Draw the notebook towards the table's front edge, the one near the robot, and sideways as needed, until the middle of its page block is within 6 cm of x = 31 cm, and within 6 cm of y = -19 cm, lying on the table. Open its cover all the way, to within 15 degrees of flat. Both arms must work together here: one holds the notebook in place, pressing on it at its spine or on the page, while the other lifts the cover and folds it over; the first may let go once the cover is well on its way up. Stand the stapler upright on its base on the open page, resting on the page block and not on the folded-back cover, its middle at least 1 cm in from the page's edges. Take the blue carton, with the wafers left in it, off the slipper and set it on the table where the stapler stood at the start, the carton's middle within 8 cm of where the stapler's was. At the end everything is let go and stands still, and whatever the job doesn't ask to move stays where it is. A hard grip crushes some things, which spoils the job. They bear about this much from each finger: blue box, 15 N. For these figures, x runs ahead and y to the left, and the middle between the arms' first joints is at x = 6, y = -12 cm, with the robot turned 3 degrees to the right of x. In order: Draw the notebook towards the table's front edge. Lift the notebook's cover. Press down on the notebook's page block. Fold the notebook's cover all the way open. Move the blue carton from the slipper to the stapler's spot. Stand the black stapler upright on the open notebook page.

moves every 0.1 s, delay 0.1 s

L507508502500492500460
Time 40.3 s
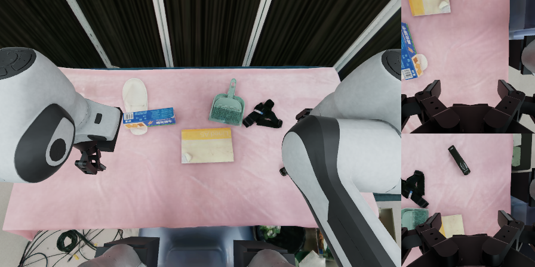C568 R565637293501600500496500400085e559553174 L440641292499600495493495400085e435553178

L513515504500484500460
L520523506500477501460
L523530506500473501460
L523533506499471501468
L521534506499471501477
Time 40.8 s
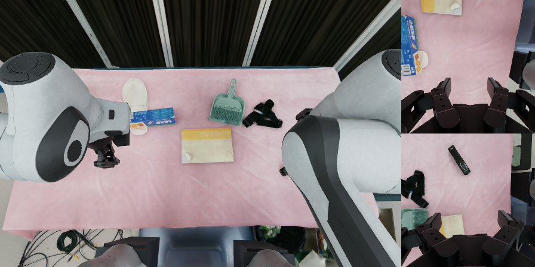C568 R565637293501600500496500400085e559553174 L445644294500600496511496401055e436552180

L519533506499470500486
L519533506499470500495
L519532506499470501500
L520532506499470501500
L521532506500470501500
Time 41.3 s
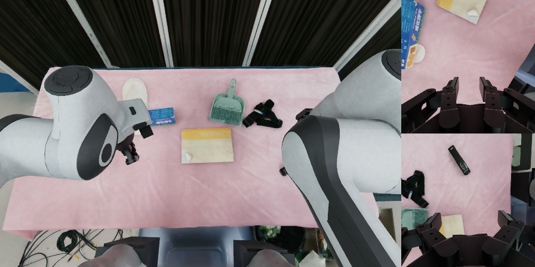C568 R565637293501600500496500400085e559553174 L454656297501600497548497412033e440549188

L521532506500471500500
L520533506499471500500
L520532506499470500500
L520533506499470501500
L520533506499470501500
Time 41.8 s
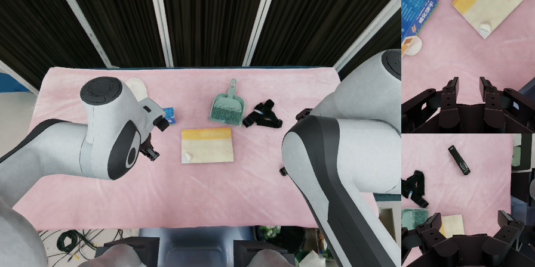C568 R565637293501600500496500400085e559553174 L462665300501600498575498434033e443547197

L521532507499470500500
L521532507499470500500
L522531508499470500500
L523531509499470499500
L524531509499471499500
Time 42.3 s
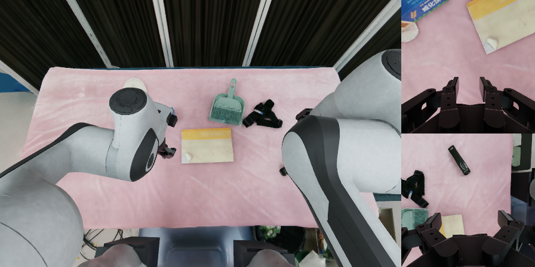C568 R565637293501600500496500400085e559553174 L470675302500600499594500465033e446546208

L524531510499471499500
L523531510499471500500
L523531511499471500500
L524531511499471500500
L524532510498471500500
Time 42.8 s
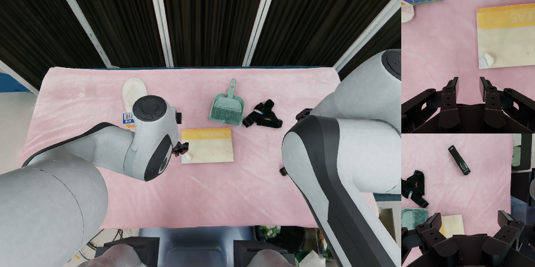C568 R565637293501600500496500400085e559553174 L478685304500600501600500500033e446546221

L524531510498473499500
L522528509498475499500
L519525508499479498500
L514518506499485499500
L511515505499488499500
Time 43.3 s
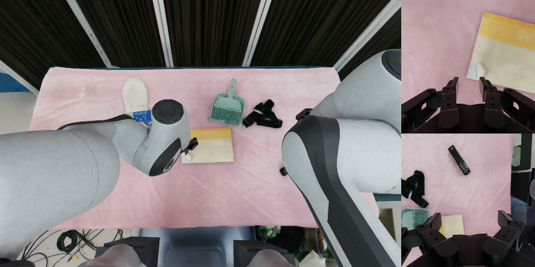C568 R565637293501600500496500400085e559553174 L485693307500600501595500530033e445549235

L509513504499489499500
L509513504499490500500
L509513503499491500500
L510513502499491500500
L510513502499491500500
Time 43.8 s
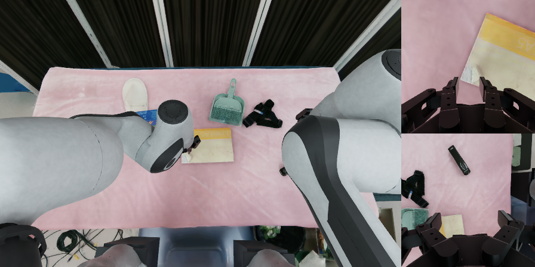C568 R565637293501600500496500400085e559553174 L487696308500600500591500542033e444550241

L509512502499492500500
L507510502500495500500
L505508502500497500500
L503506501
L502505501
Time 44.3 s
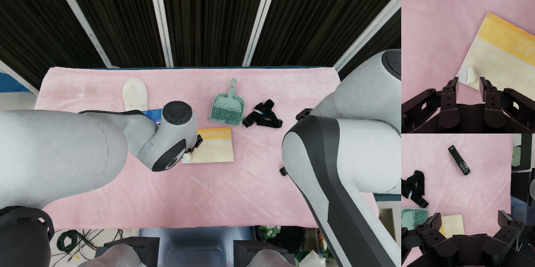C568 R565637293501600500496500400085e559553174 L489698309500600500588500548033e444552244

L502505500
L502505500
L502504500
L502503500
L501502500
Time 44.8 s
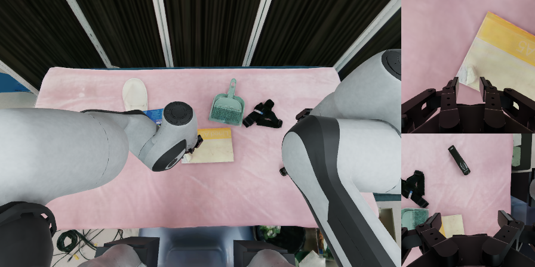C568 R565637293501600500496500400085e559553174 L490699309500600500588500548033e444552245

hold
hold
hold
hold
L501507500
L501513500
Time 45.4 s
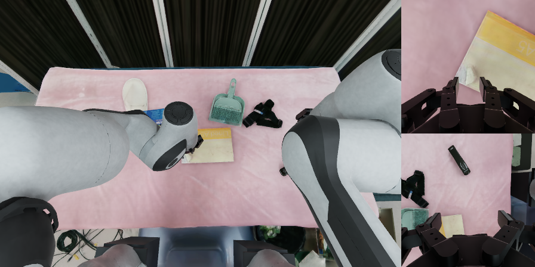C568 R565637293501600500496500400085e559553174 L490700309500600500587500549033e444552246

L502518499
L503518499
L503517500
L503514501
L502511501
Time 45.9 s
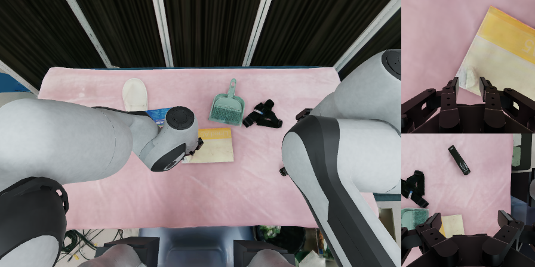C568 R565637293501600500496500400085e559553174 L490704308499600501588500548033e444555251

L502510501
L501510501
L501509501
L501506501
L502503501
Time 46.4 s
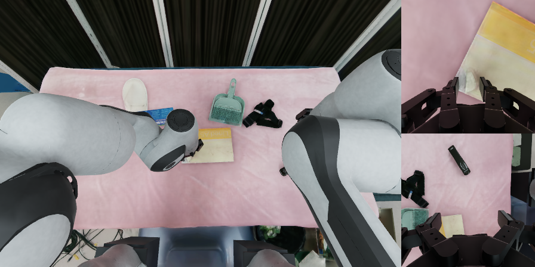C568 R565637293501600500496500400085e559553174 L490709308499600500587500548033e445557254

L502501501
hold
L501500501500499499468
L500500501500499499468
L500500501500499500470
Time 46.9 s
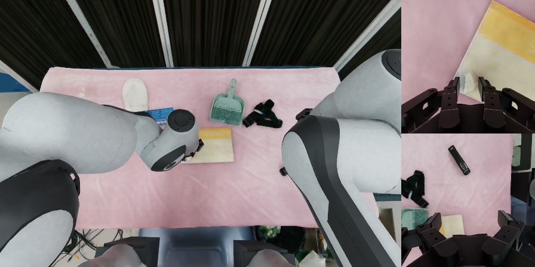C568 R565637293501600500496500400085e559553174 L491709309500600500587500549025e445557255

L499500500499500500479
L499500500499500500487
L499500500499500500487
L499500500499500500487
hold
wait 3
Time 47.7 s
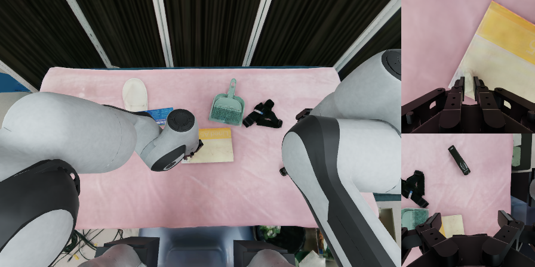C568 R565637293501600500496500400085e559553174 L491709309500600500587500549014e445557255

hold
hold
hold
hold
hold
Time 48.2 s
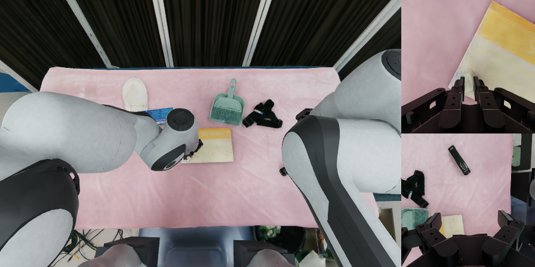C568 R565637293501600500496500400085e559553174 L490709309500600500587500549014e445557255

hold
R493513503496501503460 L501497496498500500490
R487526506491502506460 L502493493496500500490
R481538508488503509460 L502489491494501500490
R478546511485503510460 L503490483496501500490
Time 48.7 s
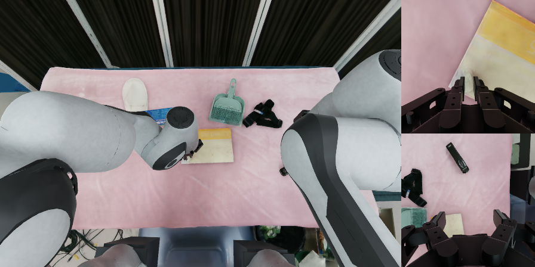C568 R563640293498600498495498400068e560552177 L491709308500600497587501549014e444557255

R477549515484503511460 L504491476
R477548517483503511460 L504493470501502501490
R477547518483503511460 L502493464502503501490
R478547519483503511463 L501493462502502501490
R478546518484502511472 L501493463503502501490
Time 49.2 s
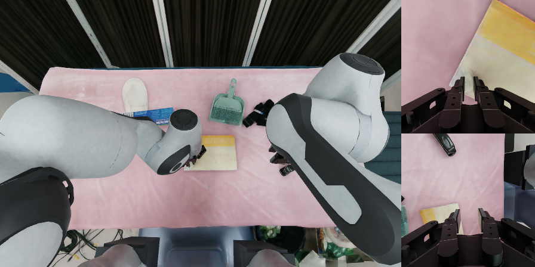C568 R555656295486597480492479403024e561546197 L494708300501600491588503547014e444556253

R478547518484502511481 L501493463504502501490
R478548518484502511490 L502494463504502501490
R479547518485502511500 L502494463504501501490
R479548517484502512500 L502494463505501500490
R479548517484502512500 L502494463505500500490
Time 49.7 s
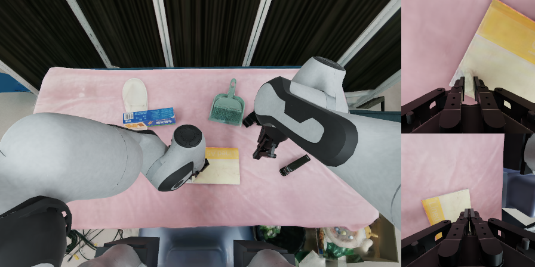C568 R547671298473589464492461408001e561546222 L496708288500599490590504543014e446554248

R479547516483502512499 L502494464505500500490
R479548513483501512499 L502494464505500501490
R480548511483501512499 L502494465505500501490
R482546510484501512499 L501494467505499501490
R488534508488501509499 L499494477505499501490
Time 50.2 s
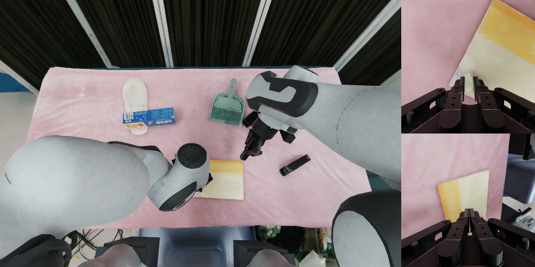C568 R540687301461577450494444417001e561554246 L499708275500599489591504541014e449552243

R491529506492500506499 L497495487506498500490
R494524503496500504499 L496497495506498500490
R494521501498499504499 L496498498506497500490
R495515500499499503499 L496498499505498500490
R495516500 L496498500505498500490
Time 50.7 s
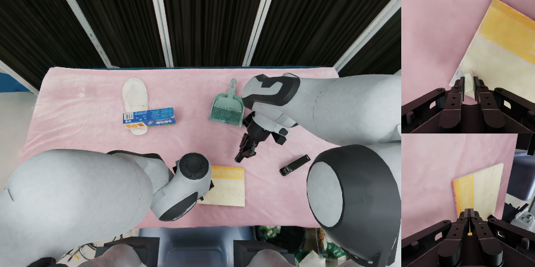C568 R538697302457571444496437422001e560561258 L499708271500600490591504540014e450551240

R496516501 L496497500505498500490
R496516500 L496497500505498500490
R497516500 L496497500505498500490
R497516499 L496497500505499500490
R497517499 L496497500504499500490
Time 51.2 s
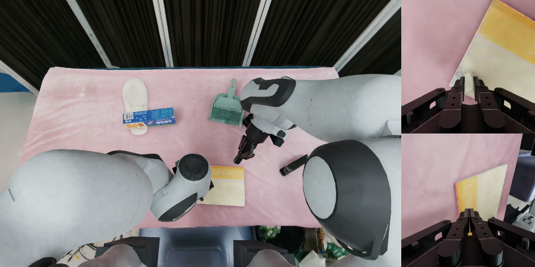C568 R537700301457571444497437422001e560563260 L499708271500600491591504541014e450551240

R497516499 L497497501503499500490
R497513499 L498497501
R497510499 L499498502
R497508500
R497507501
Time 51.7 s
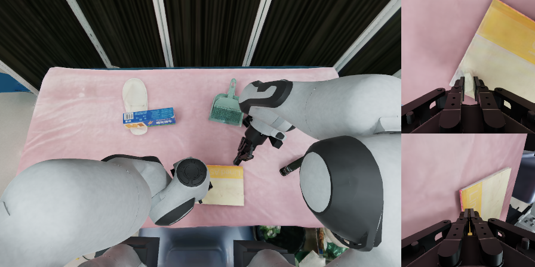C568 R537703301457571444497437423001e560564262 L498708271500600494591502542014e450550237

R497506501
R497506501
R498506500
R499505500
R500503501
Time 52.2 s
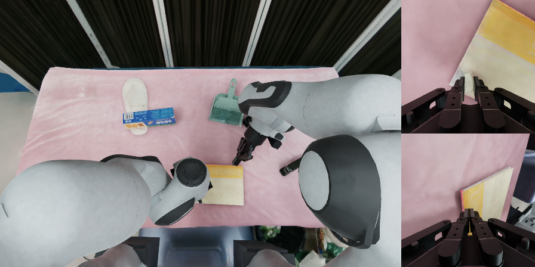C568 R536704301457571444498437422001e560564262 L498707271500600495591502542014e450550237

hold
R501499502
R501498502
hold
hold
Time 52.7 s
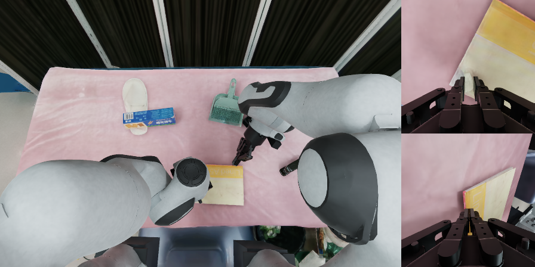C568 R536705301456571444498437422001e560565263 L498707271500600495591502542014e450550237

R500499498
R499499498
R499499498
R500499498
R500499498
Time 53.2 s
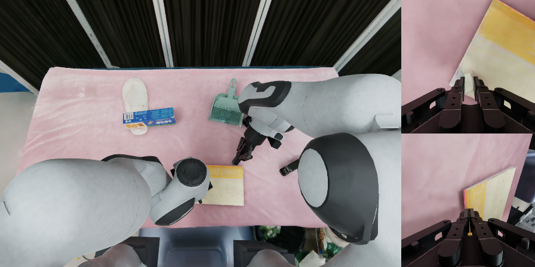C568 R536705301456571444498437422001e560565263 L498708271500600494591502542014e450550238

R500499498
R500499498
R500499498
R500499498
R500499498
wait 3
R501504498
R501508497500501500499
R501511498
R501513500
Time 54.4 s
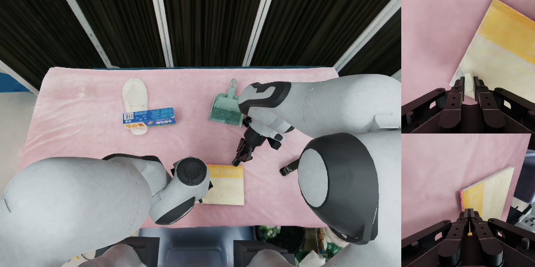C568 R536705300456570444498437423001e560565263 L498708271500600494591502542014e450550238

R500515502
R500516504
R500513505 L500491501492501501490
R500511505 L500483503485500501490
R500509506 L501475507479500501490
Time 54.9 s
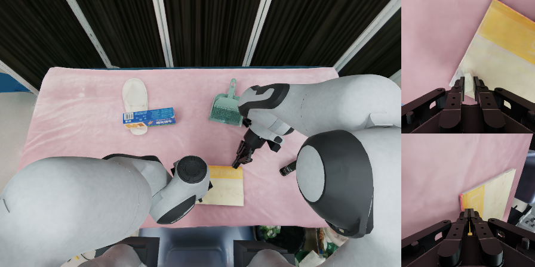C568 R536708299456569443497435424001e560566264 L498707271500599490591505542014e450550238

R500507506 L502471510476500501490
R500507506 L502470512475500501490
R500507506 L503470512474499501490
R500508505 L505473512473498500490
R500507503 L507476513472498499490
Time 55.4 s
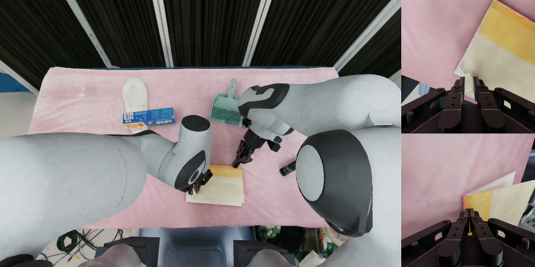C568 R536708300456570444497437423001e560567265 L497697274496592461591520537014e447551241

R500504502 L509480516472498499490
R500503501 L509482518471498499490
R500503501 L508489514479499499490
R500502501 L508496510487500499490
R500495505 L508500505494500499490
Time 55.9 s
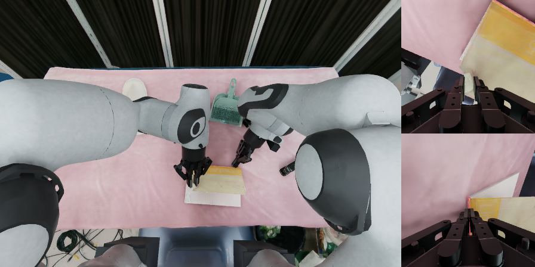C568 R536709300456570445497437422001e560567265 L497689279497576435590530531014e442557255

R500488509 L508501502
R514482508 L508500501499500500517
R527475504 L506500500500500501517
R534472500 L505500498500500501517
R542467493 L504494500505503500509
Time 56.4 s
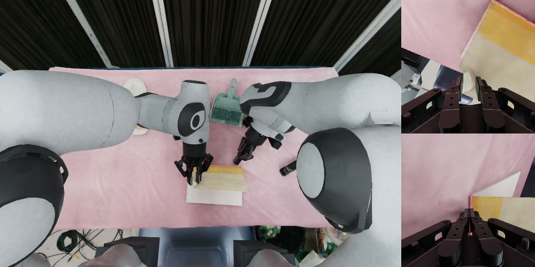C568 R539708303455571446497438422001e562567265 L498689281498573432591529530026e441559259

R544463489 L502487503510506498500
R538463488 L500484506513507498500
R524469474501501503499 L499484502518510496500
R510476460503503506499 L497487495520511496500
R501481453504503507499 L495492489520510496500
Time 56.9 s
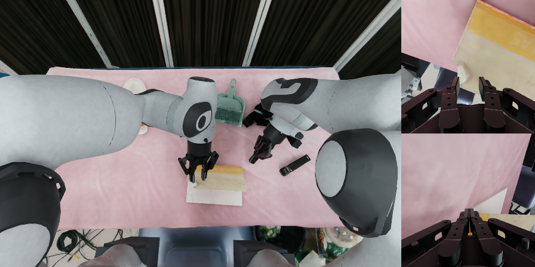C568 R553703302453571447497438421001e566564262 L501685283496579439594524526031e443556253

R494485447505505507499 L494495481520510496500
R492487446507506507499 L494498477521510496500
R491487450507506507499 L493500477520509496500
R491487448508506507499 L492500476521509496500
R491487448508507507499 L491500477522509496500
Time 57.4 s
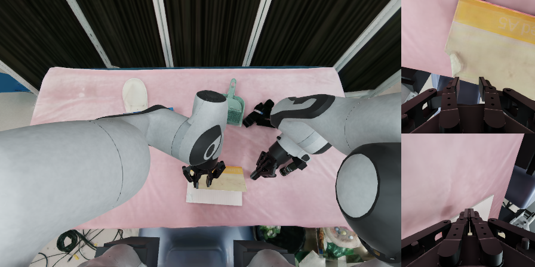C568 R552703286444568452499442419001e568559254 L505683276495590456598514517031e448549235

R492487452508507507499 L490500481521509496500
R487490454507506506499 L490500480523510496500
R481493457507506506499 L490499479526511495500
R475497471506504504499 L491501478528512495500
R471499483504503502499 L489502479530513494500
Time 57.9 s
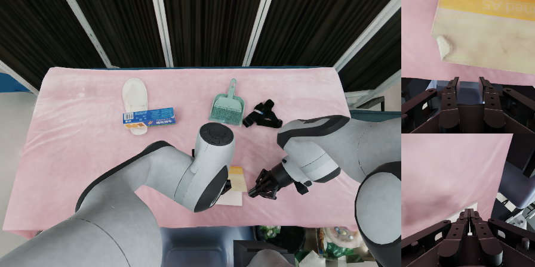C568 R548704271435565462497447415001e569555248 L509683267498597476600504506031e452547212

R469501494503501501499 L485512489525509496500
R468503499 L482522500518505498500
R476503499 L481529510511502500500
R485504497 L484531513506500499500
R493504495 L488531514503498499500
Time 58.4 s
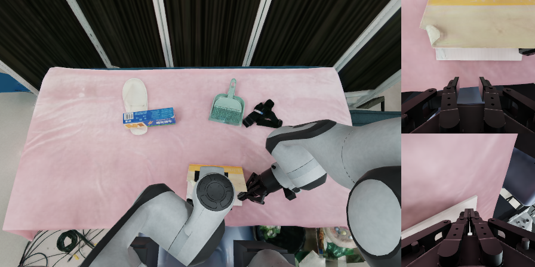C568 R539707269433565465497450413001e567555248 L509688260500600498600500495031e451548197

R497502496 L490524511
R497501497 L492521509
R497500497 L493518507
R497501497 L493516507502498500500
R497501497 L493515507502498500500
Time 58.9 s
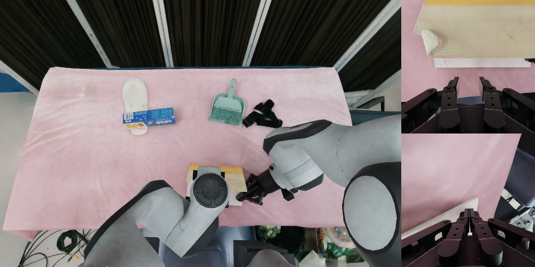C568 R539708269433565465497450413001e567556250 L508695262500600498600500494031e454547209

R497502497 L493514507502497500500
R497503497 L493514507502497499500
R497504497 L493514506502497499500
R497504497 L494511504501497499500
R497504497 L494508502501497499500
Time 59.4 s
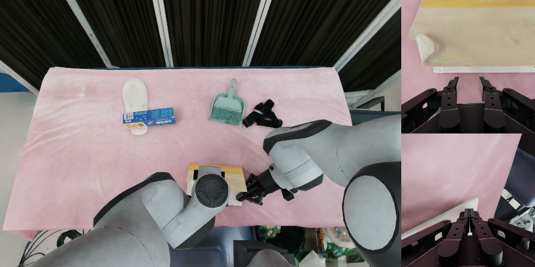C568 R538708269433565465497450413001e567556250 L508699264499600499600501494031e454547219

R497504497 L494505501501497499500
R497503497 L494503502
R498503497 L494502503
R498503497 L493502504502498499500
R498503497 L492502503
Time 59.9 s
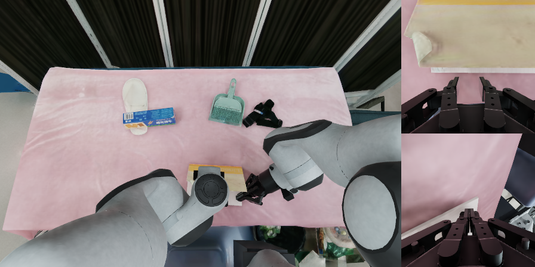C568 R538708269433565465497450413001e567556250 L508700264500600499600500495031e453547223

R498503497 L492503502
R498503497 L494502501
R498503497 L496501500
R498503497
R498503497
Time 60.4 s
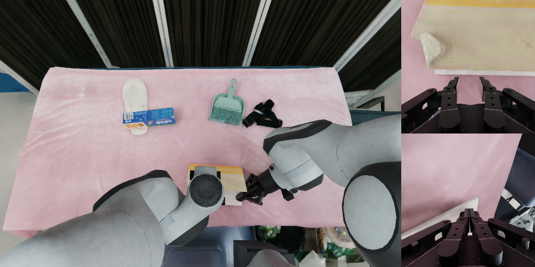C568 R538708269433565465497450413001e567556250 L506701264500600499600500497031e453547223

R498503497
R498503497
R498503497
R498503497 L501491508
R498503497 L501482515
R498503497 L502472520
R498503497 L503465522
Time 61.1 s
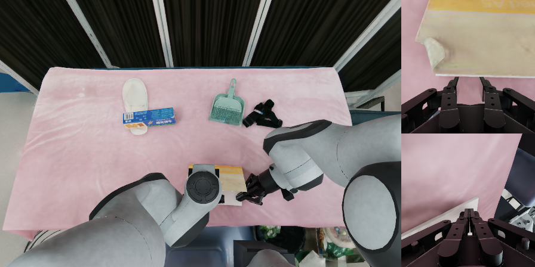C568 R538708269433565465497450413001e567556250 L506700266502600499600498498031e454547219

R498503497 L504460526501502502500
R498503497 L505459528
R498503497 L504459535
R498503497 L504460542
R498503497 L504469545
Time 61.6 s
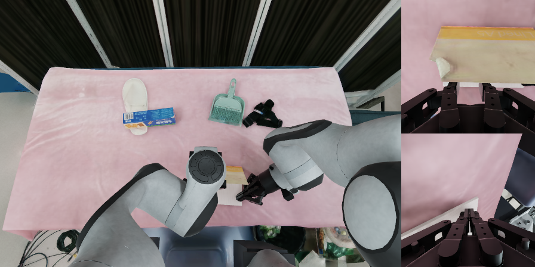C568 R538708269433565465497450413001e567556250 L506687278501600503600499497031e455547207

R498503497 L502477549497501501500
R498503497 L501486543496501501500
R498503497 L502494542495500501500
R498503497 L505501543494500500500
R498503497 L506504539494499500500
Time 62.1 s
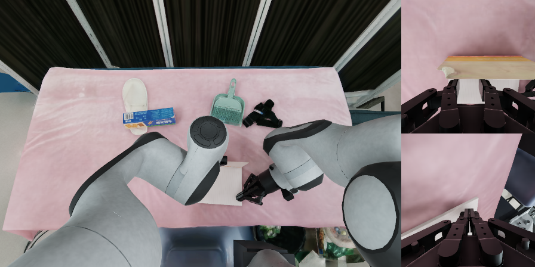C568 R538708269433565465497450413001e567556250 L506679295499600506600501495031e454547213

R498503497 L509511540493498499500
R498503497 L509516541493498498500
R498503497 L509518537494498498500
R498503497 L508525538494497498500
R498503497 L506531538494497499500
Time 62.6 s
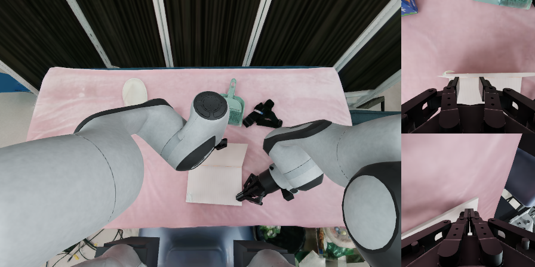C568 R538708269433565465497450413001e567556250 L507681309499600505600501494031e447549234

R498503497 L506532534494497499500
R498503497 L506539531494498500500
R498503497 L506543528495498501500
R498503497 L505544526496498501500
R498503497 L504542521497498501500
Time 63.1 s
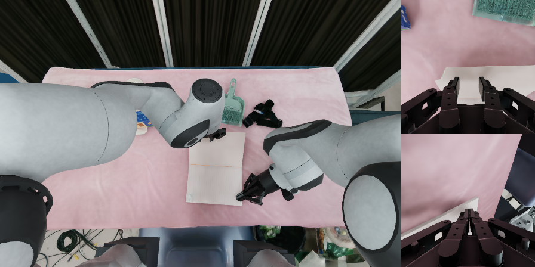C568 R538708269433565465497450413001e567556250 L508690320501600502600499495031e441556253

R498503497 L503539518497498501500
R498503497 L502534515
R498503497 L502530513
R498503497 L501526511
R498503497 L500524509
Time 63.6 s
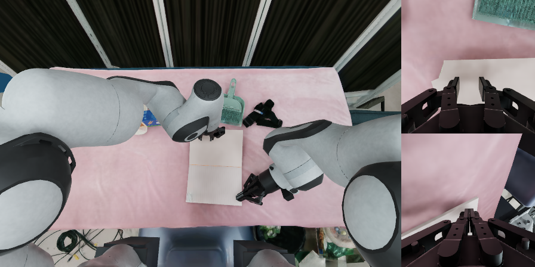C568 R538708269433565465497450413001e567556250 L508699324502600500600498495031e441562263

R498503497 L500523508
R498503497 L499523508
R498503497 L499523507
R498503497 L499522507
R498503497 L498519506
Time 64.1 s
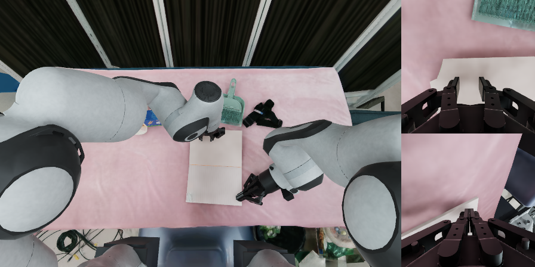C568 R538708269433565465497450413001e567556250 L509703325502600500600498495031e441565266

R498503497 L498516506
R498503497 L498514506
R498503497 L498513506
R498503497 L498513506
R498503497 L499512504
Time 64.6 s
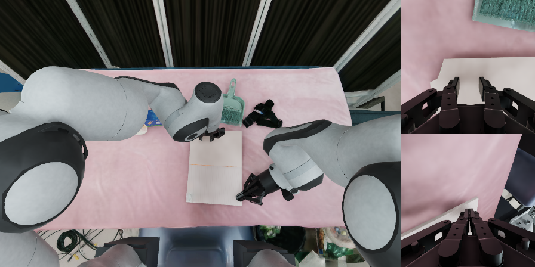C568 R538708269433565465497450413001e567556250 L509705326501600500600499495031e442566268

R498503497 L499509503
R498503497 L500504501
R498503497
R498503497 L499498500
R498503497 L499498500
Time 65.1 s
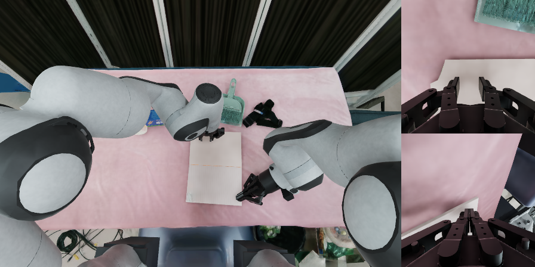C568 R538708269433565465497450413001e567556250 L509708327501600499600499497031e442568270

R498503497 L499498499
R498503497 L499498499
R498503497 L499498499
R498503497 L498498499
R498503497 L498498499
R498503497 L498498499
R498503497 L498498499
R498484509 L498481499500508501500
R497465521 L498464499500516501500
R501447533500500500540 L498447499500523500500
R505433540499500499540 L497438499500526500500
R517440533504495495540 L489441500500528500530
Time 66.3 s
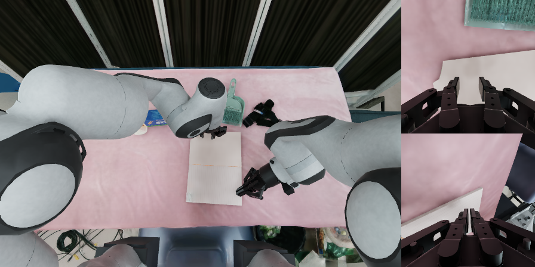C568 R538703275433565465497451413009e566554247 L510699328500600500598500482031e441565266

R526453523508490490537 L483448499499528500530
R535469513511487488529 L469466501498528500528
R540480507512485486520 L458482504498528500519
R543488506512486486512 L450495506497528499511
R543491506513485487500 L448503507497526499500
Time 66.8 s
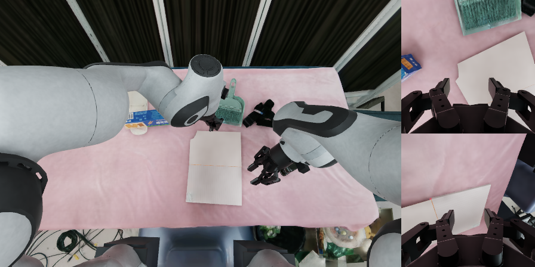C568 R550692287446577466505463407048e565550236 L503683332499600501587501450060e437557256

R533491503510488490500 L459505504497521499500
R533491503510488490500 L462505504498521498500
R535491504511487490500 L464504505498522498500
R531491502510489491500 L470503504499519498500
R533490502511489491500 L466503506499520498500
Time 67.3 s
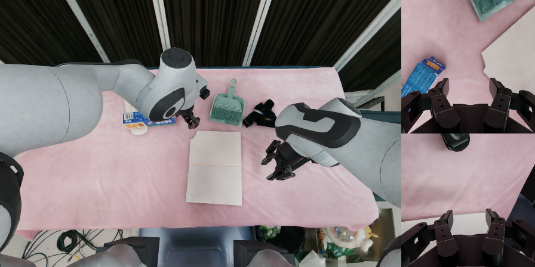C568 R563693291463588471516475404050e566548233 L486684336499600499571501429061e432557255

R535490502512488490500 L463504508499521497500
R530491499510489491500 L468503507499519497500
R531491499511488490500 L465504508499520497500
R534491499512487490500 L463505510499522497500
R529491498510489491500 L470506508499520497500
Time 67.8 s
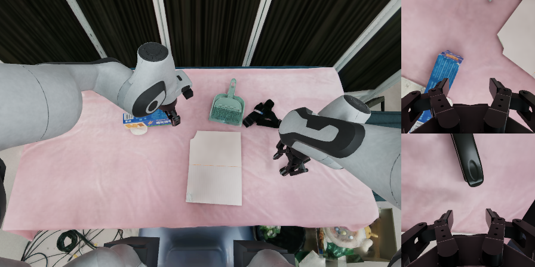C568 R575693296477595479527485405050e566548231 L473685340499600499553500415061e427557254

R530490498511489491500 L468507509499520497500
R529491498510489491500 L469508509499520497500
R528491498510489491500 L471507510499519497500
R519491495507493494500 L480506509500514497500
R516491494506494494500 L483505509500512497500
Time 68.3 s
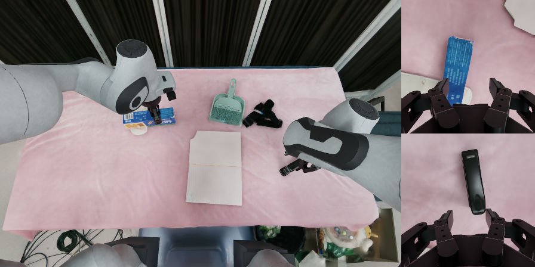C568 R587693300490599489539494408050e567548229 L460686343498600498534499406061e422557254

R514491494506494495500 L486505509500512497500
R513491494506494495500 L487505509500511497500
R512491494505495496500 L487505509499510497500
R510490493504496496500 L489505508499509497500
R509490493504496496500 L490505507499508497500
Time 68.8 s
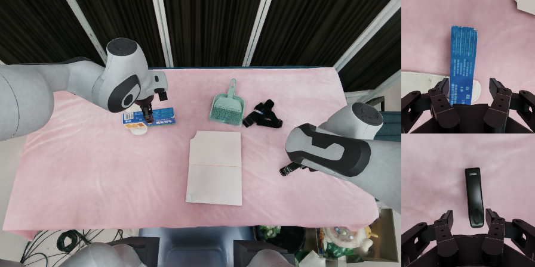C568 R592693302495600495545497411050e567548229 L454687345498600499523499403061e420558254

R508490493504497497500 L490505506499508498500
R508491493504497497500 L490505506499507498500
R507491492504497497500 L490504506499507498500
R505491491503498498500 L493504504499505498500
R502491490 L495504503499504498500
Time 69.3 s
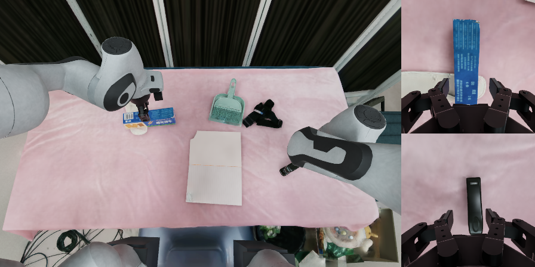C568 R595693303499600499548499412050e568547228 L451687346498600499517499401061e418559255

R501491490 L497504502499503498500
R500491491 L498504502499503498500
R500491491 L498503502499503498500
R499491492 L498503502499503498500
R499492494 L498503502499502498500
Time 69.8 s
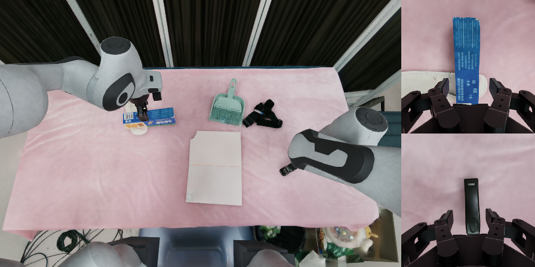C568 R596693302499600499549500413050e568547227 L450687347499600499515499401061e418559255

R499494497 L499502502
R499497499
L502500500
R499502501 L503499499
R500503501 L502498499
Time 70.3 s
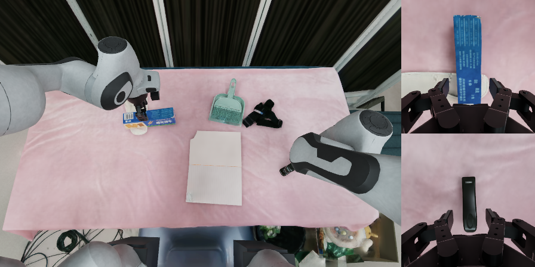C568 R596690300500600501549501413050e567546223 L450688347500600498514498401061e416560256

R500503501 L501498499
R500503501
R500503501
R500503501
R500502501
R500502502
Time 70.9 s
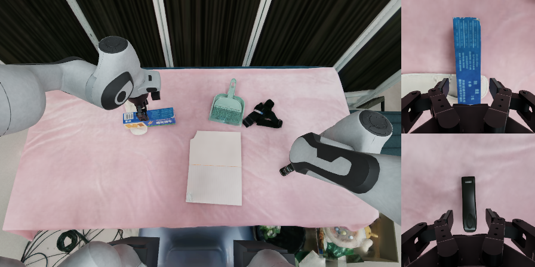C568 R596691300500600501549501413050e567546223 L450688347501600498514498401061e416560256

R500501502
R500500503
R500499503
R500499503
hold
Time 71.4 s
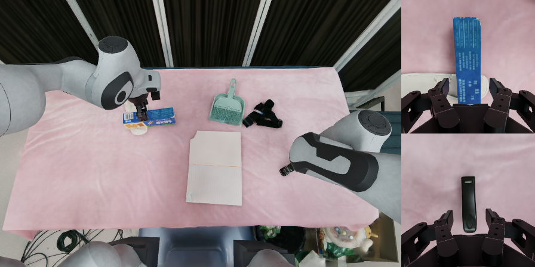C568 R596691300500600500549500413050e567546224 L450688347501600498514498401061e416560256

hold
hold
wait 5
R502512501 L501510499500499500500
R505524503 L501520500500497500500
R505535504 L501525501
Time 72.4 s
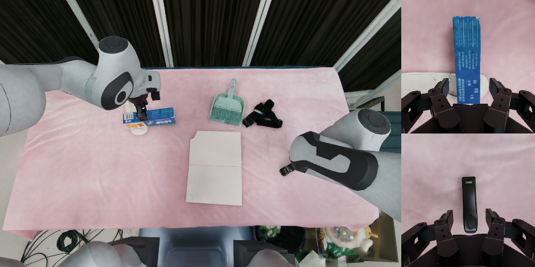C568 R596692300500600500549500413050e568547226 L450688347500600498514498401061e416560256

R505542505 L502528503
R503542505 L505530505
R502539505 L505530506501500497500
R502532506 L506530506501500497500
R501526506502498500500 L506530507502500497500
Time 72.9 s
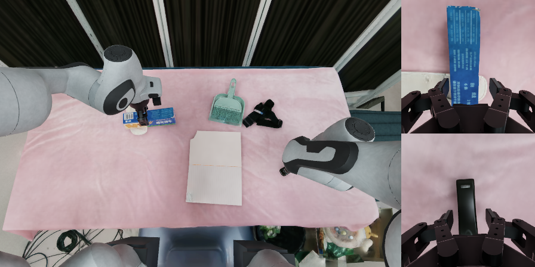C568 R597705300500600498547498412050e570551238 L449695345498600496516497401061e415562259

R501516506502498500500 L506523508502500497500
R502509506502498500500 L506517508502500498500
R502503506503498500500 L505511508
R502500505503498500500 L504507509
R501500504503498500500 L504506509
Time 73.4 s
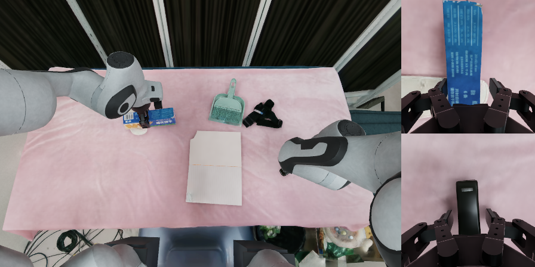C568 R597710300500600497548498412050e572554244 L449700345499600497517497401061e414565262

R501500503503498500500 L504506509
R501500502502498500460 L504506509501501498484
R501501500501499500460 L504506509501501498484
R501501499501500500460 L504506508501501498487
R501501498500500500463 L503506505
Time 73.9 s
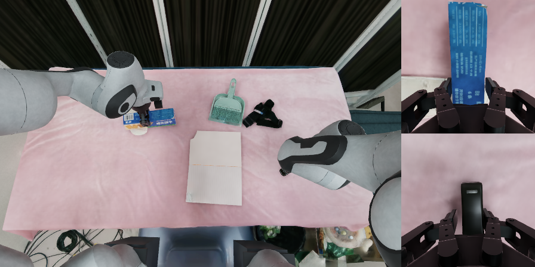C568 R597710302500600500549500413033e572554245 L449700346499600497517498401047e415565262

R500501498500500500471 L503506503
R499502497499500500474 L503505503
R499502497500500500474 L502505502
R499502497500500500474 L502505502
R499502497 L502505501
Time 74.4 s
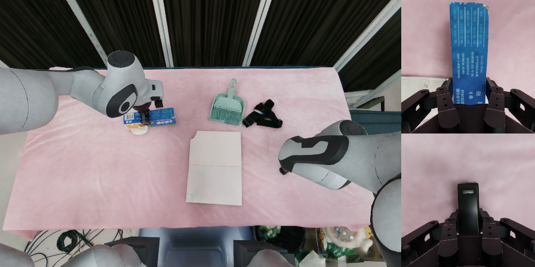C568 R597709302500600500549500413026e572554244 L450700347499600498517498401045e415565263

R499502497 L502505501
R499502497 L502505501
R499502497 L502505501
R499495497 L502505501
R499489497 L502505501
R499485497 L502505501
R499481497 L502505500
R499478497 L502505500
R499476497 L502505500
R499475496 L502505500
R499475496 L502505500
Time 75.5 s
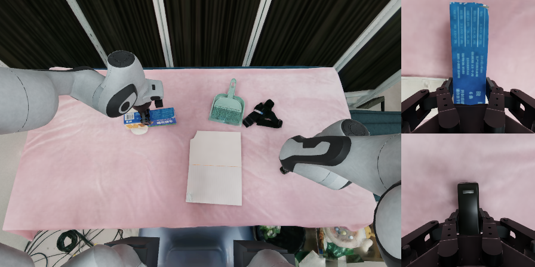C568 R597707302500600501550501413026e571553242 L450700347499600498517498401045e415565263

R498476495 L502505500
R498479495 L502505500
R498483495 L502505500
R498485496 L502505500
R498487496 L502505500
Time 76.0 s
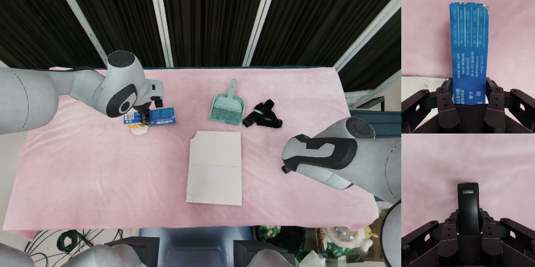C568 R597704302500600501550501414026e571551239 L450700347499600498517498401045e415565263

R498487496 L502505500
R498487496 L502505500
R498488497 L502505500
R497491499 L502505500
R497495499 L502505500
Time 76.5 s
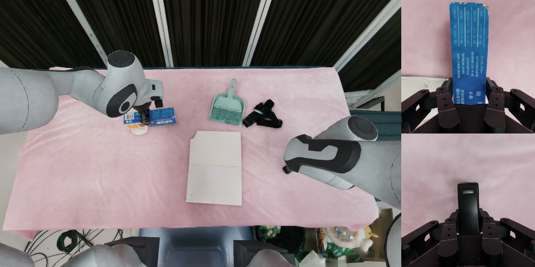C568 R598702301500600500549500413026e570550236 L450700347499600498517498401045e415565263

R498499500 L502505500
L502505500
R501503500 L502505500
R501503501 L502505500
R501502501 L502505500
R501502501 L502505500
R501502501 L502505500
R501502501 L502505500
R501502501 L502505500
R501502501 L502505500
R486501501 L502505500
R471500501500501500490 L502505500
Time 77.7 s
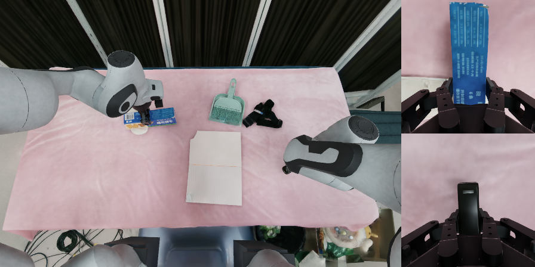C568 R596700301500600500549500413026e569549234 L450700347499600498517498401045e415565263

R457499500 L502505500
R449497499 L502505500
R447494498501502500490 L502505500
R448491497 L502505500
R449490496502502500490 L502505500
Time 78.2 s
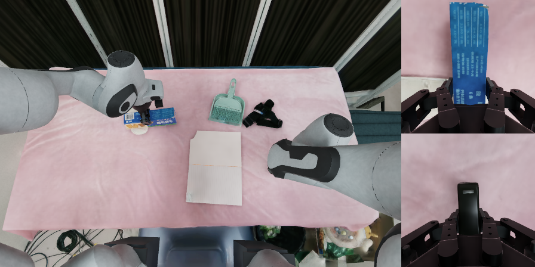C568 R582702301500600498548498412026e566549234 L450700347499600498517498401045e415565263

R450489495502502500490 L502505500
R450489495502502500490 L502505500
R450490493502502500490 L502505500
R451490492502502500490 L502505500
R451491490502502500490 L502505500
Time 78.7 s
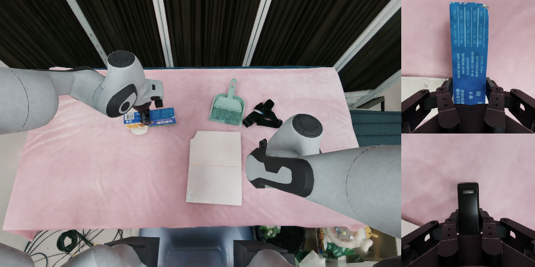C568 R563701300500600498547498411026e561548231 L450700347499600498516498401045e415565263

R452491488502502500490 L502505500
R452491487502503500490 L502505500
R452491486502503500490 L502505500
R453492485502503500490 L502505500
R454492483502503500490 L502505500
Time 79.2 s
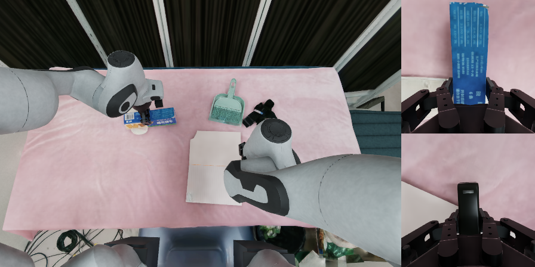C568 R544700296500600498545498411026e557547229 L450700347499600498516498401045e415565263

R454493482502503500490 L502505500
R455493482 L502505500
R455494481 L502505500
R455494482501503501490 L502505500
R464503485501503501490 L502505500
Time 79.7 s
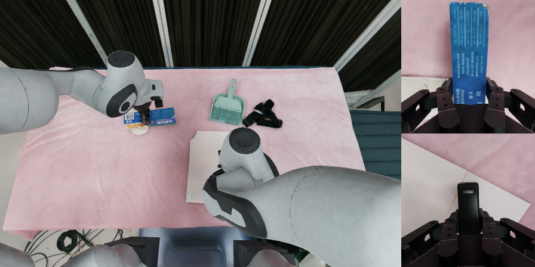C568 R526699290501600499543499410026e553547227 L450700347499600498516498401045e415565263

R472512488 L502505500
R484520494 L502495500
R492526498 L502486500
R496525499 L502479500
R498520501 L501474499
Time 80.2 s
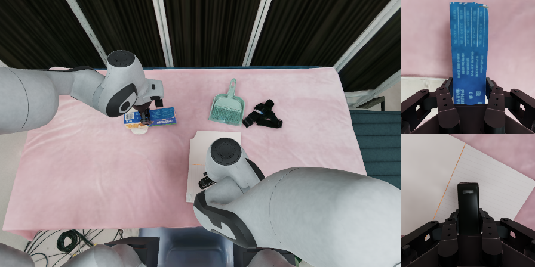C568 R518703286501600500542499409026e550548230 L450700347499600498516498401045e415565263

R498513504 L499471497
R497507506 L496473495
R496504506 L494474493
R496503506 L493475491
R496503505 L493476489497500502500
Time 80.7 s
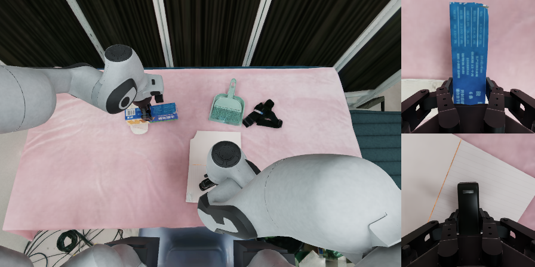C568 R519708285501600499542498409026e550550236 L452696350502600500516500401045e415564261

R496504505 L493475489497500502500
R496504505 L493475489497500502500
R496504505 L494475489498501502500
R495504505 L494479489498501502500
R495503505 L494482488498501502500
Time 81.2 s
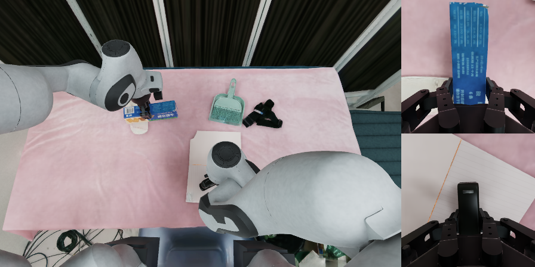C568 R519708285501600499542498409026e550550237 L452692350502600500517499401045e416563260

R495503504 L493485487497501502500
R495503504 L493487487497501502500
R495503504501501501524 L493487487497500502500
R496502504501500501524 L494487487497500502500
R497502503500500501524 L494488489498500502500
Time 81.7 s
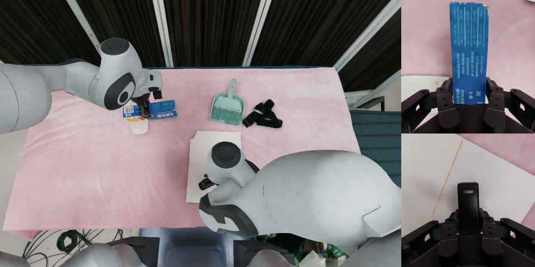C568 R518708286501600500541500409030e549551237 L451690350502600499516499401045e416562258

R499502501500500501516 L495491491
R500501500500500500508 L497495494
L499499496
R502499499
R501498500 L501502501
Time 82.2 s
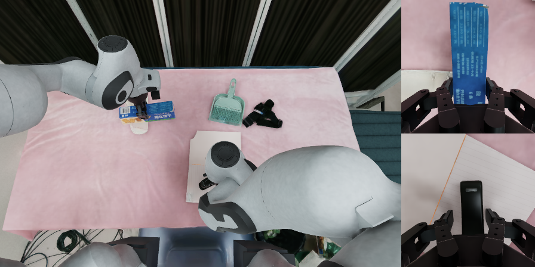C568 R517709287500600500541500409050e549551239 L450687347500600498516498401045e418559255

R501498499 L501502502
R501498499 L501502503
R501498499 L501502503
R501498499 L501502503
R501498499 L501502503
R501498499 L501502503
R501498499 L501502503
R501498500 L501501503
R501498499 L501501503
R501498499 L501501503
R501499499 L501500503
R501499498 L501500503
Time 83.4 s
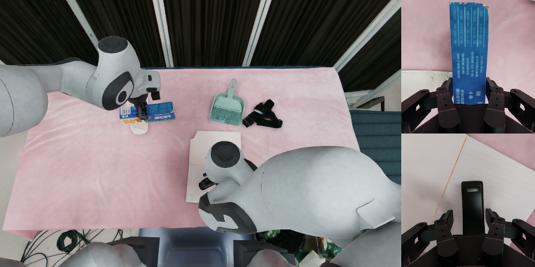C568 R517709287500600500541500409050e549551239 L450688347500600497516497401045e418559255

R501500498
R501500498
hold
hold
hold
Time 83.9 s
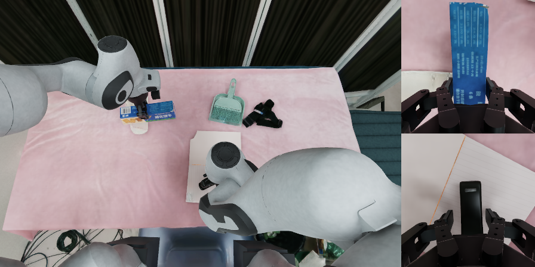C568 R518709287500600500541500409050e549551237 L450688347501600498516498401045e418559256

hold
R500485500
R500470500
R500456501
R502460501
R509458502
R516458501
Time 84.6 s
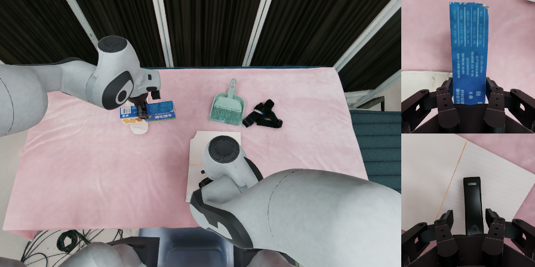C568 R516701287500600500540499408050e550548228 L450688347501600498516498401045e418559256

R519456501
R529462504 L512500495500502501500
R538469507 L524500490500504501500
R546477508 L536500486500505501500
R538486506 L530500486500504501500
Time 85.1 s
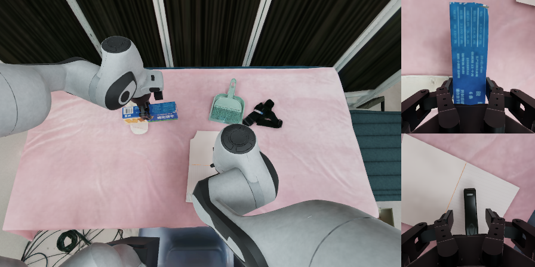C568 R524685289501600501540500408050e555545209 L454688347501600498514497401045e419559256

R538489506 L531500484500503501500
R539489507 L531499482500503501500
R544487509 L535499481501503501500
R536489508 L527498483
R538488509 L529498482501502501500
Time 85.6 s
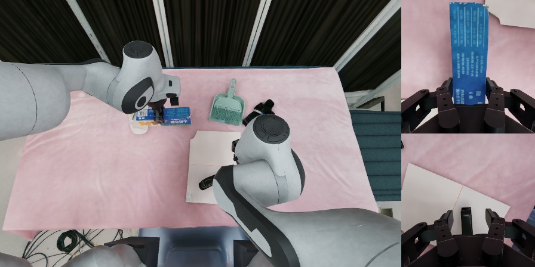C568 R537681292500600500539500408050e558545203 L466688343501600497507497400045e422559257

R540487509499497500500 L529497481501502501500
R545486511499497500500 L533497480501503502500
R537488510 L526497483
R538487510 L528497482501502502500
R540487509500497500500 L528497482501502502500
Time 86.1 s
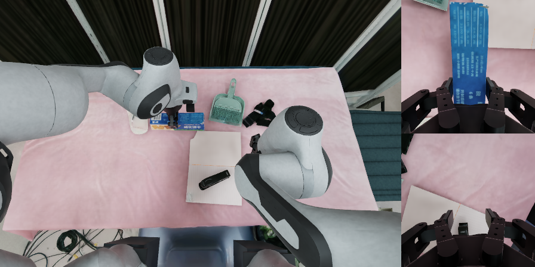C568 R552677295500600500539500408050e560546199 L480689338502600497501497400045e427559258

R546486509500497500500 L532497481501503502500
R538488508 L524497484
R540488506 L526498483501502502500
R542488504499497500500 L528498483501503502500
R547488502499497500500 L532498482501503502500
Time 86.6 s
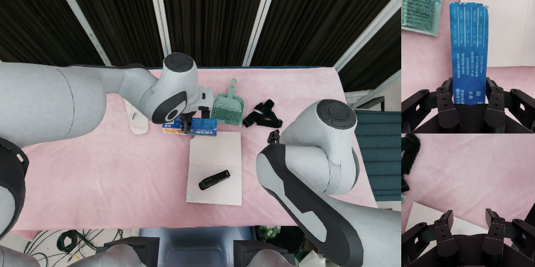C568 R565673296500600501539501408050e561546197 L492689334502600497495497400045e431559259

R539490502499497500500 L526498486
R541490500499497500500 L529498486500502502500
R542491497499497500500 L530498487500503501500
R548490495499497500500 L535499487500503501500
R540492496 L528500489
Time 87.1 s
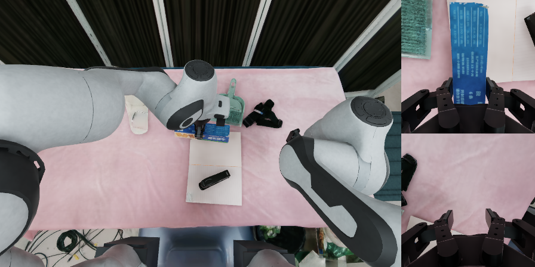C568 R579670296500600500539500408050e562546195 L504688328501600498490498401045e436559259

R541492494 L530500489500502502500
R542492492499497500500 L531501489499503502500
R547492489499497500500 L534501488499503502500
R539493491500497500500 L526501490499502502500
R541493490 L527501490499502502500
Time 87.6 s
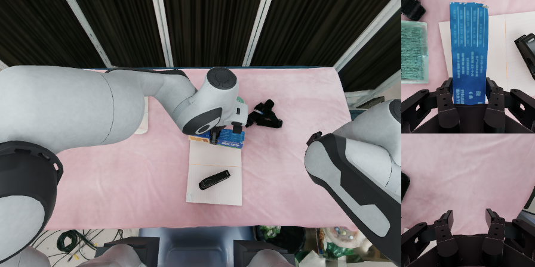C568 R593668292500600500539500408050e563546194 L518688323502600498484499401045e440561261

R542493489500497500500 L529502490499502503500
R548493486499497500500 L533502489499503503500
R539494489499497500500 L527501491499502503500
R541494489499497500500 L528501491499502503500
R543494488499497500500 L529501491499502503500
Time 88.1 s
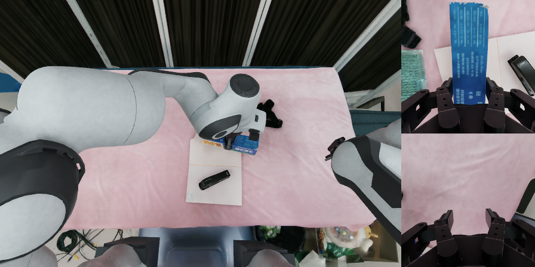C568 R607666288500600501539501408050e563547192 L530688319502600498478498402045e445563264

R549494486499497500500 L533501490499503502500
R541495489499497500500 L527501492499502502500
R544496489498497500500 L529501491500502502500
R546497488498497500500 L530501491500502503500
R551497487497497500500 L534501490500503503500
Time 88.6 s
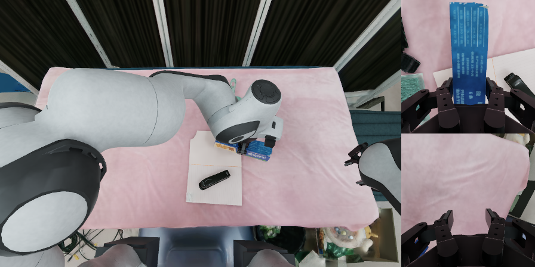C568 R620664283500600502539502408050e564547191 L542688314502600498473498404045e451566266

R544499489497497500500 L528501492500502503500
R545499488497497500500 L530501492500502503500
R547499488497497500500 L531501492499502502500
R552498486497497500500 L535501491499503502500
R545499489497497499500 L528501494
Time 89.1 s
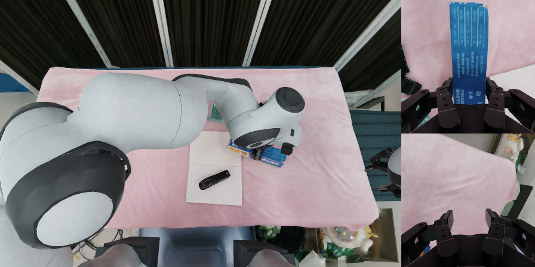C568 R633662279500600502539502408050e566547194 L554689310501600498467498406045e458570268

R532500493497497499500 L531501492500502503500
R519502498497497500500 L534501491500502503500
R512503500497497500500 L538500490500503503500
R510503500498497500500 L542500489500503502500
R510502500498497500500 L544500488500504502500
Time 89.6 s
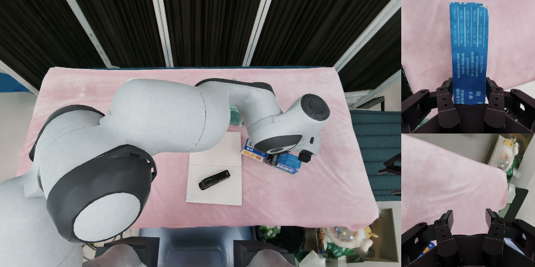C568 R640662276500600502539501408050e568546197 L567689305501600498461498408045e466575269

R510501501498497500500 L543500490500503502500
R509501500 L541506491500503502500
R507501500 L537510493500503502500
R503501501 L529512496
L518516500
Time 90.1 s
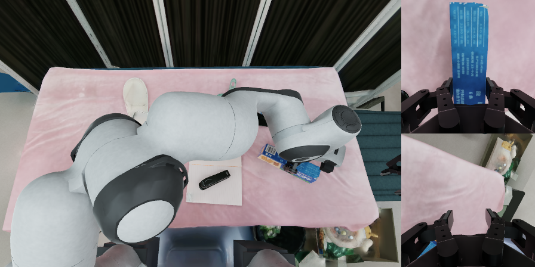C568 R643662276501600500541499409050e568546199 L581690299501600498455499410045e475581268

R498500502 L509518504
R497499501 L503517506
R498499500 L501512506
L501508505
L502506504
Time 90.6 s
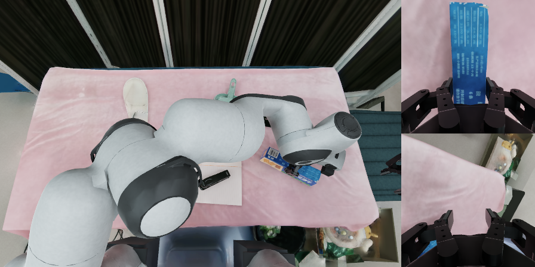C568 R643662277500600499542499409050e569546201 L585697298499600497454497411045e480587269

L503506504
L504505504
L504506503
L505506503
L505505503
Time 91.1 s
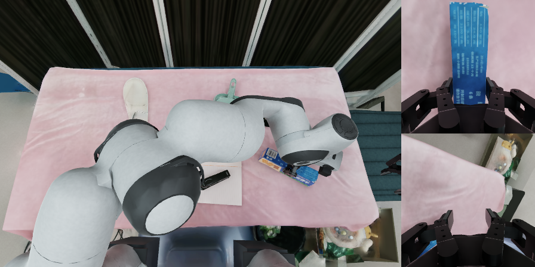C568 R643662277500600499541499409050e569546201 L585700298498600497454496411045e481589270

L504503504
L504501504
L504500503
L504500503
L504500503501498499525
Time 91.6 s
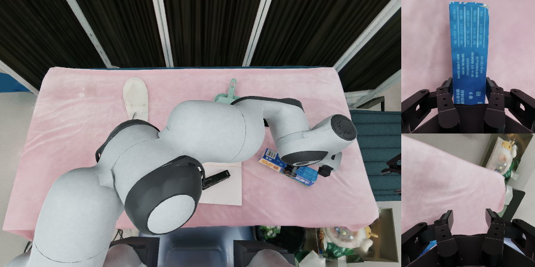C568 R643662277500600500541500409050e569546200 L585701299498600497454497411045e481590270

R498501499 L504500503501499500525
R498501499 L503500502500499500522
L501500500500499500514
L499500499500500500505
L498500499
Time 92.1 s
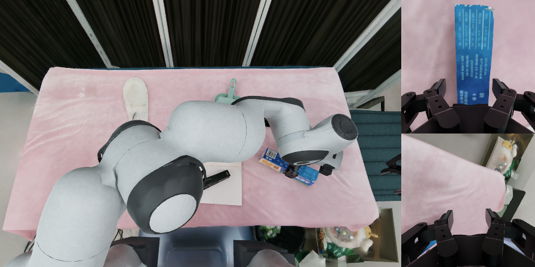C568 R643662276500600500541500409050e568546200 L586701300499600498455498411070e482591270

hold
hold
hold
hold
hold
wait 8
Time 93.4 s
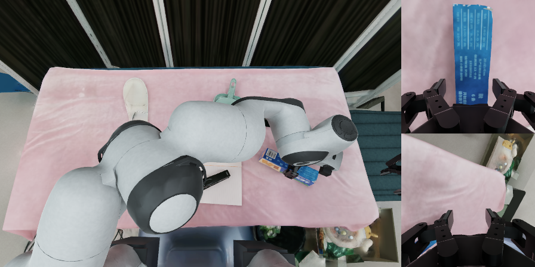C568 R642662276500600500541500409050e568546200 L586702299499600498455498411070e481590270

hold
L499475501
L499452501
L498430500
L496417499
L494437498
L494462497
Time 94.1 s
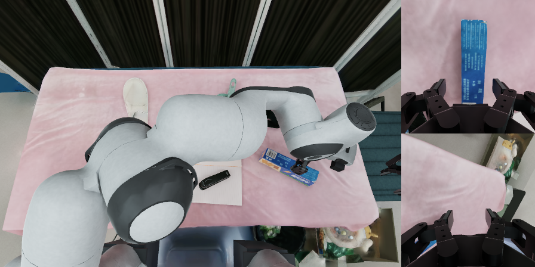C568 R642662276500600500541500409050e568546200 L587684300501600499456500410070e478584268

L494486496498501502500
L495501495496501502500
L496505495496501502500
L498503498497500501500
hold
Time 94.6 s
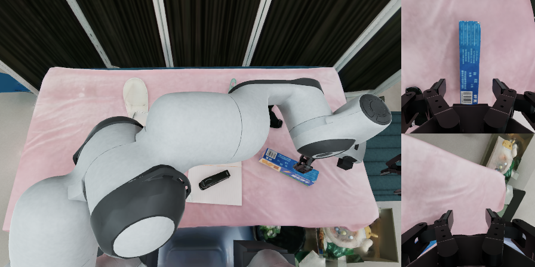C568 R642662276500600500541500409050e568546200 L586678299499600499455498411070e477579265

L502499501
L502498501
L502498501
L502498502
L502498502
L502499501
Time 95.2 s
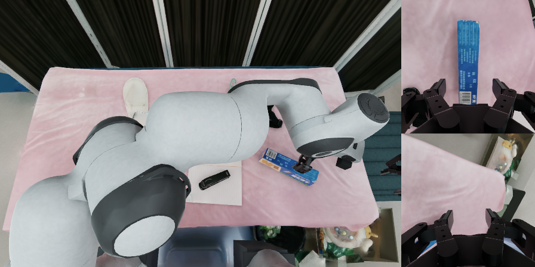C568 R643662276500600500542500409050e568546200 L585678299499600497455497411070e477579265

hold
hold
hold
hold
hold
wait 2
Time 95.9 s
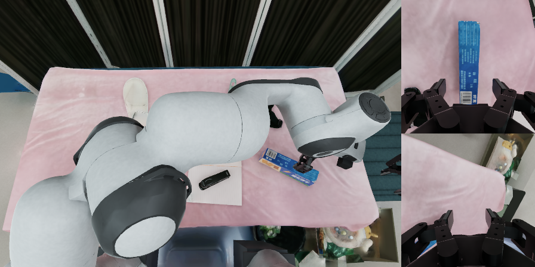C568 R643662276500600500541500409050e568546200 L586678299499600498455497411070e477579265

hold
hold
hold
hold
hold
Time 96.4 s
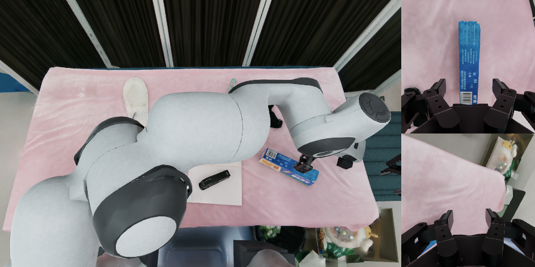C568 R643662276500600500541500409050e568546200 L586678299499600498455497411070e477580265

hold
hold
hold
hold
hold
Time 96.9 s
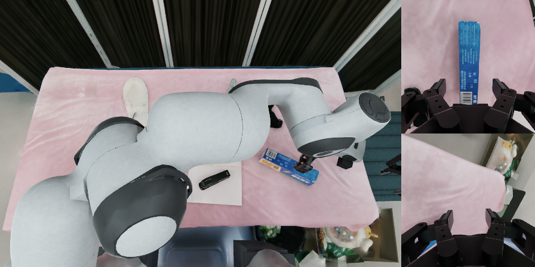C568 R643662276500600500541500409050e568546200 L586678299499600498455497411070e477580265

hold
hold
hold
hold
hold
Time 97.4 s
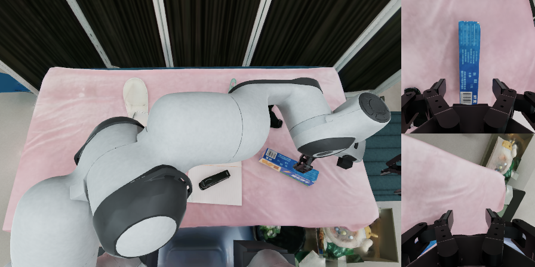C568 R643662276500600500541500409050e568546200 L586678299499600498455497411070e477580265

done
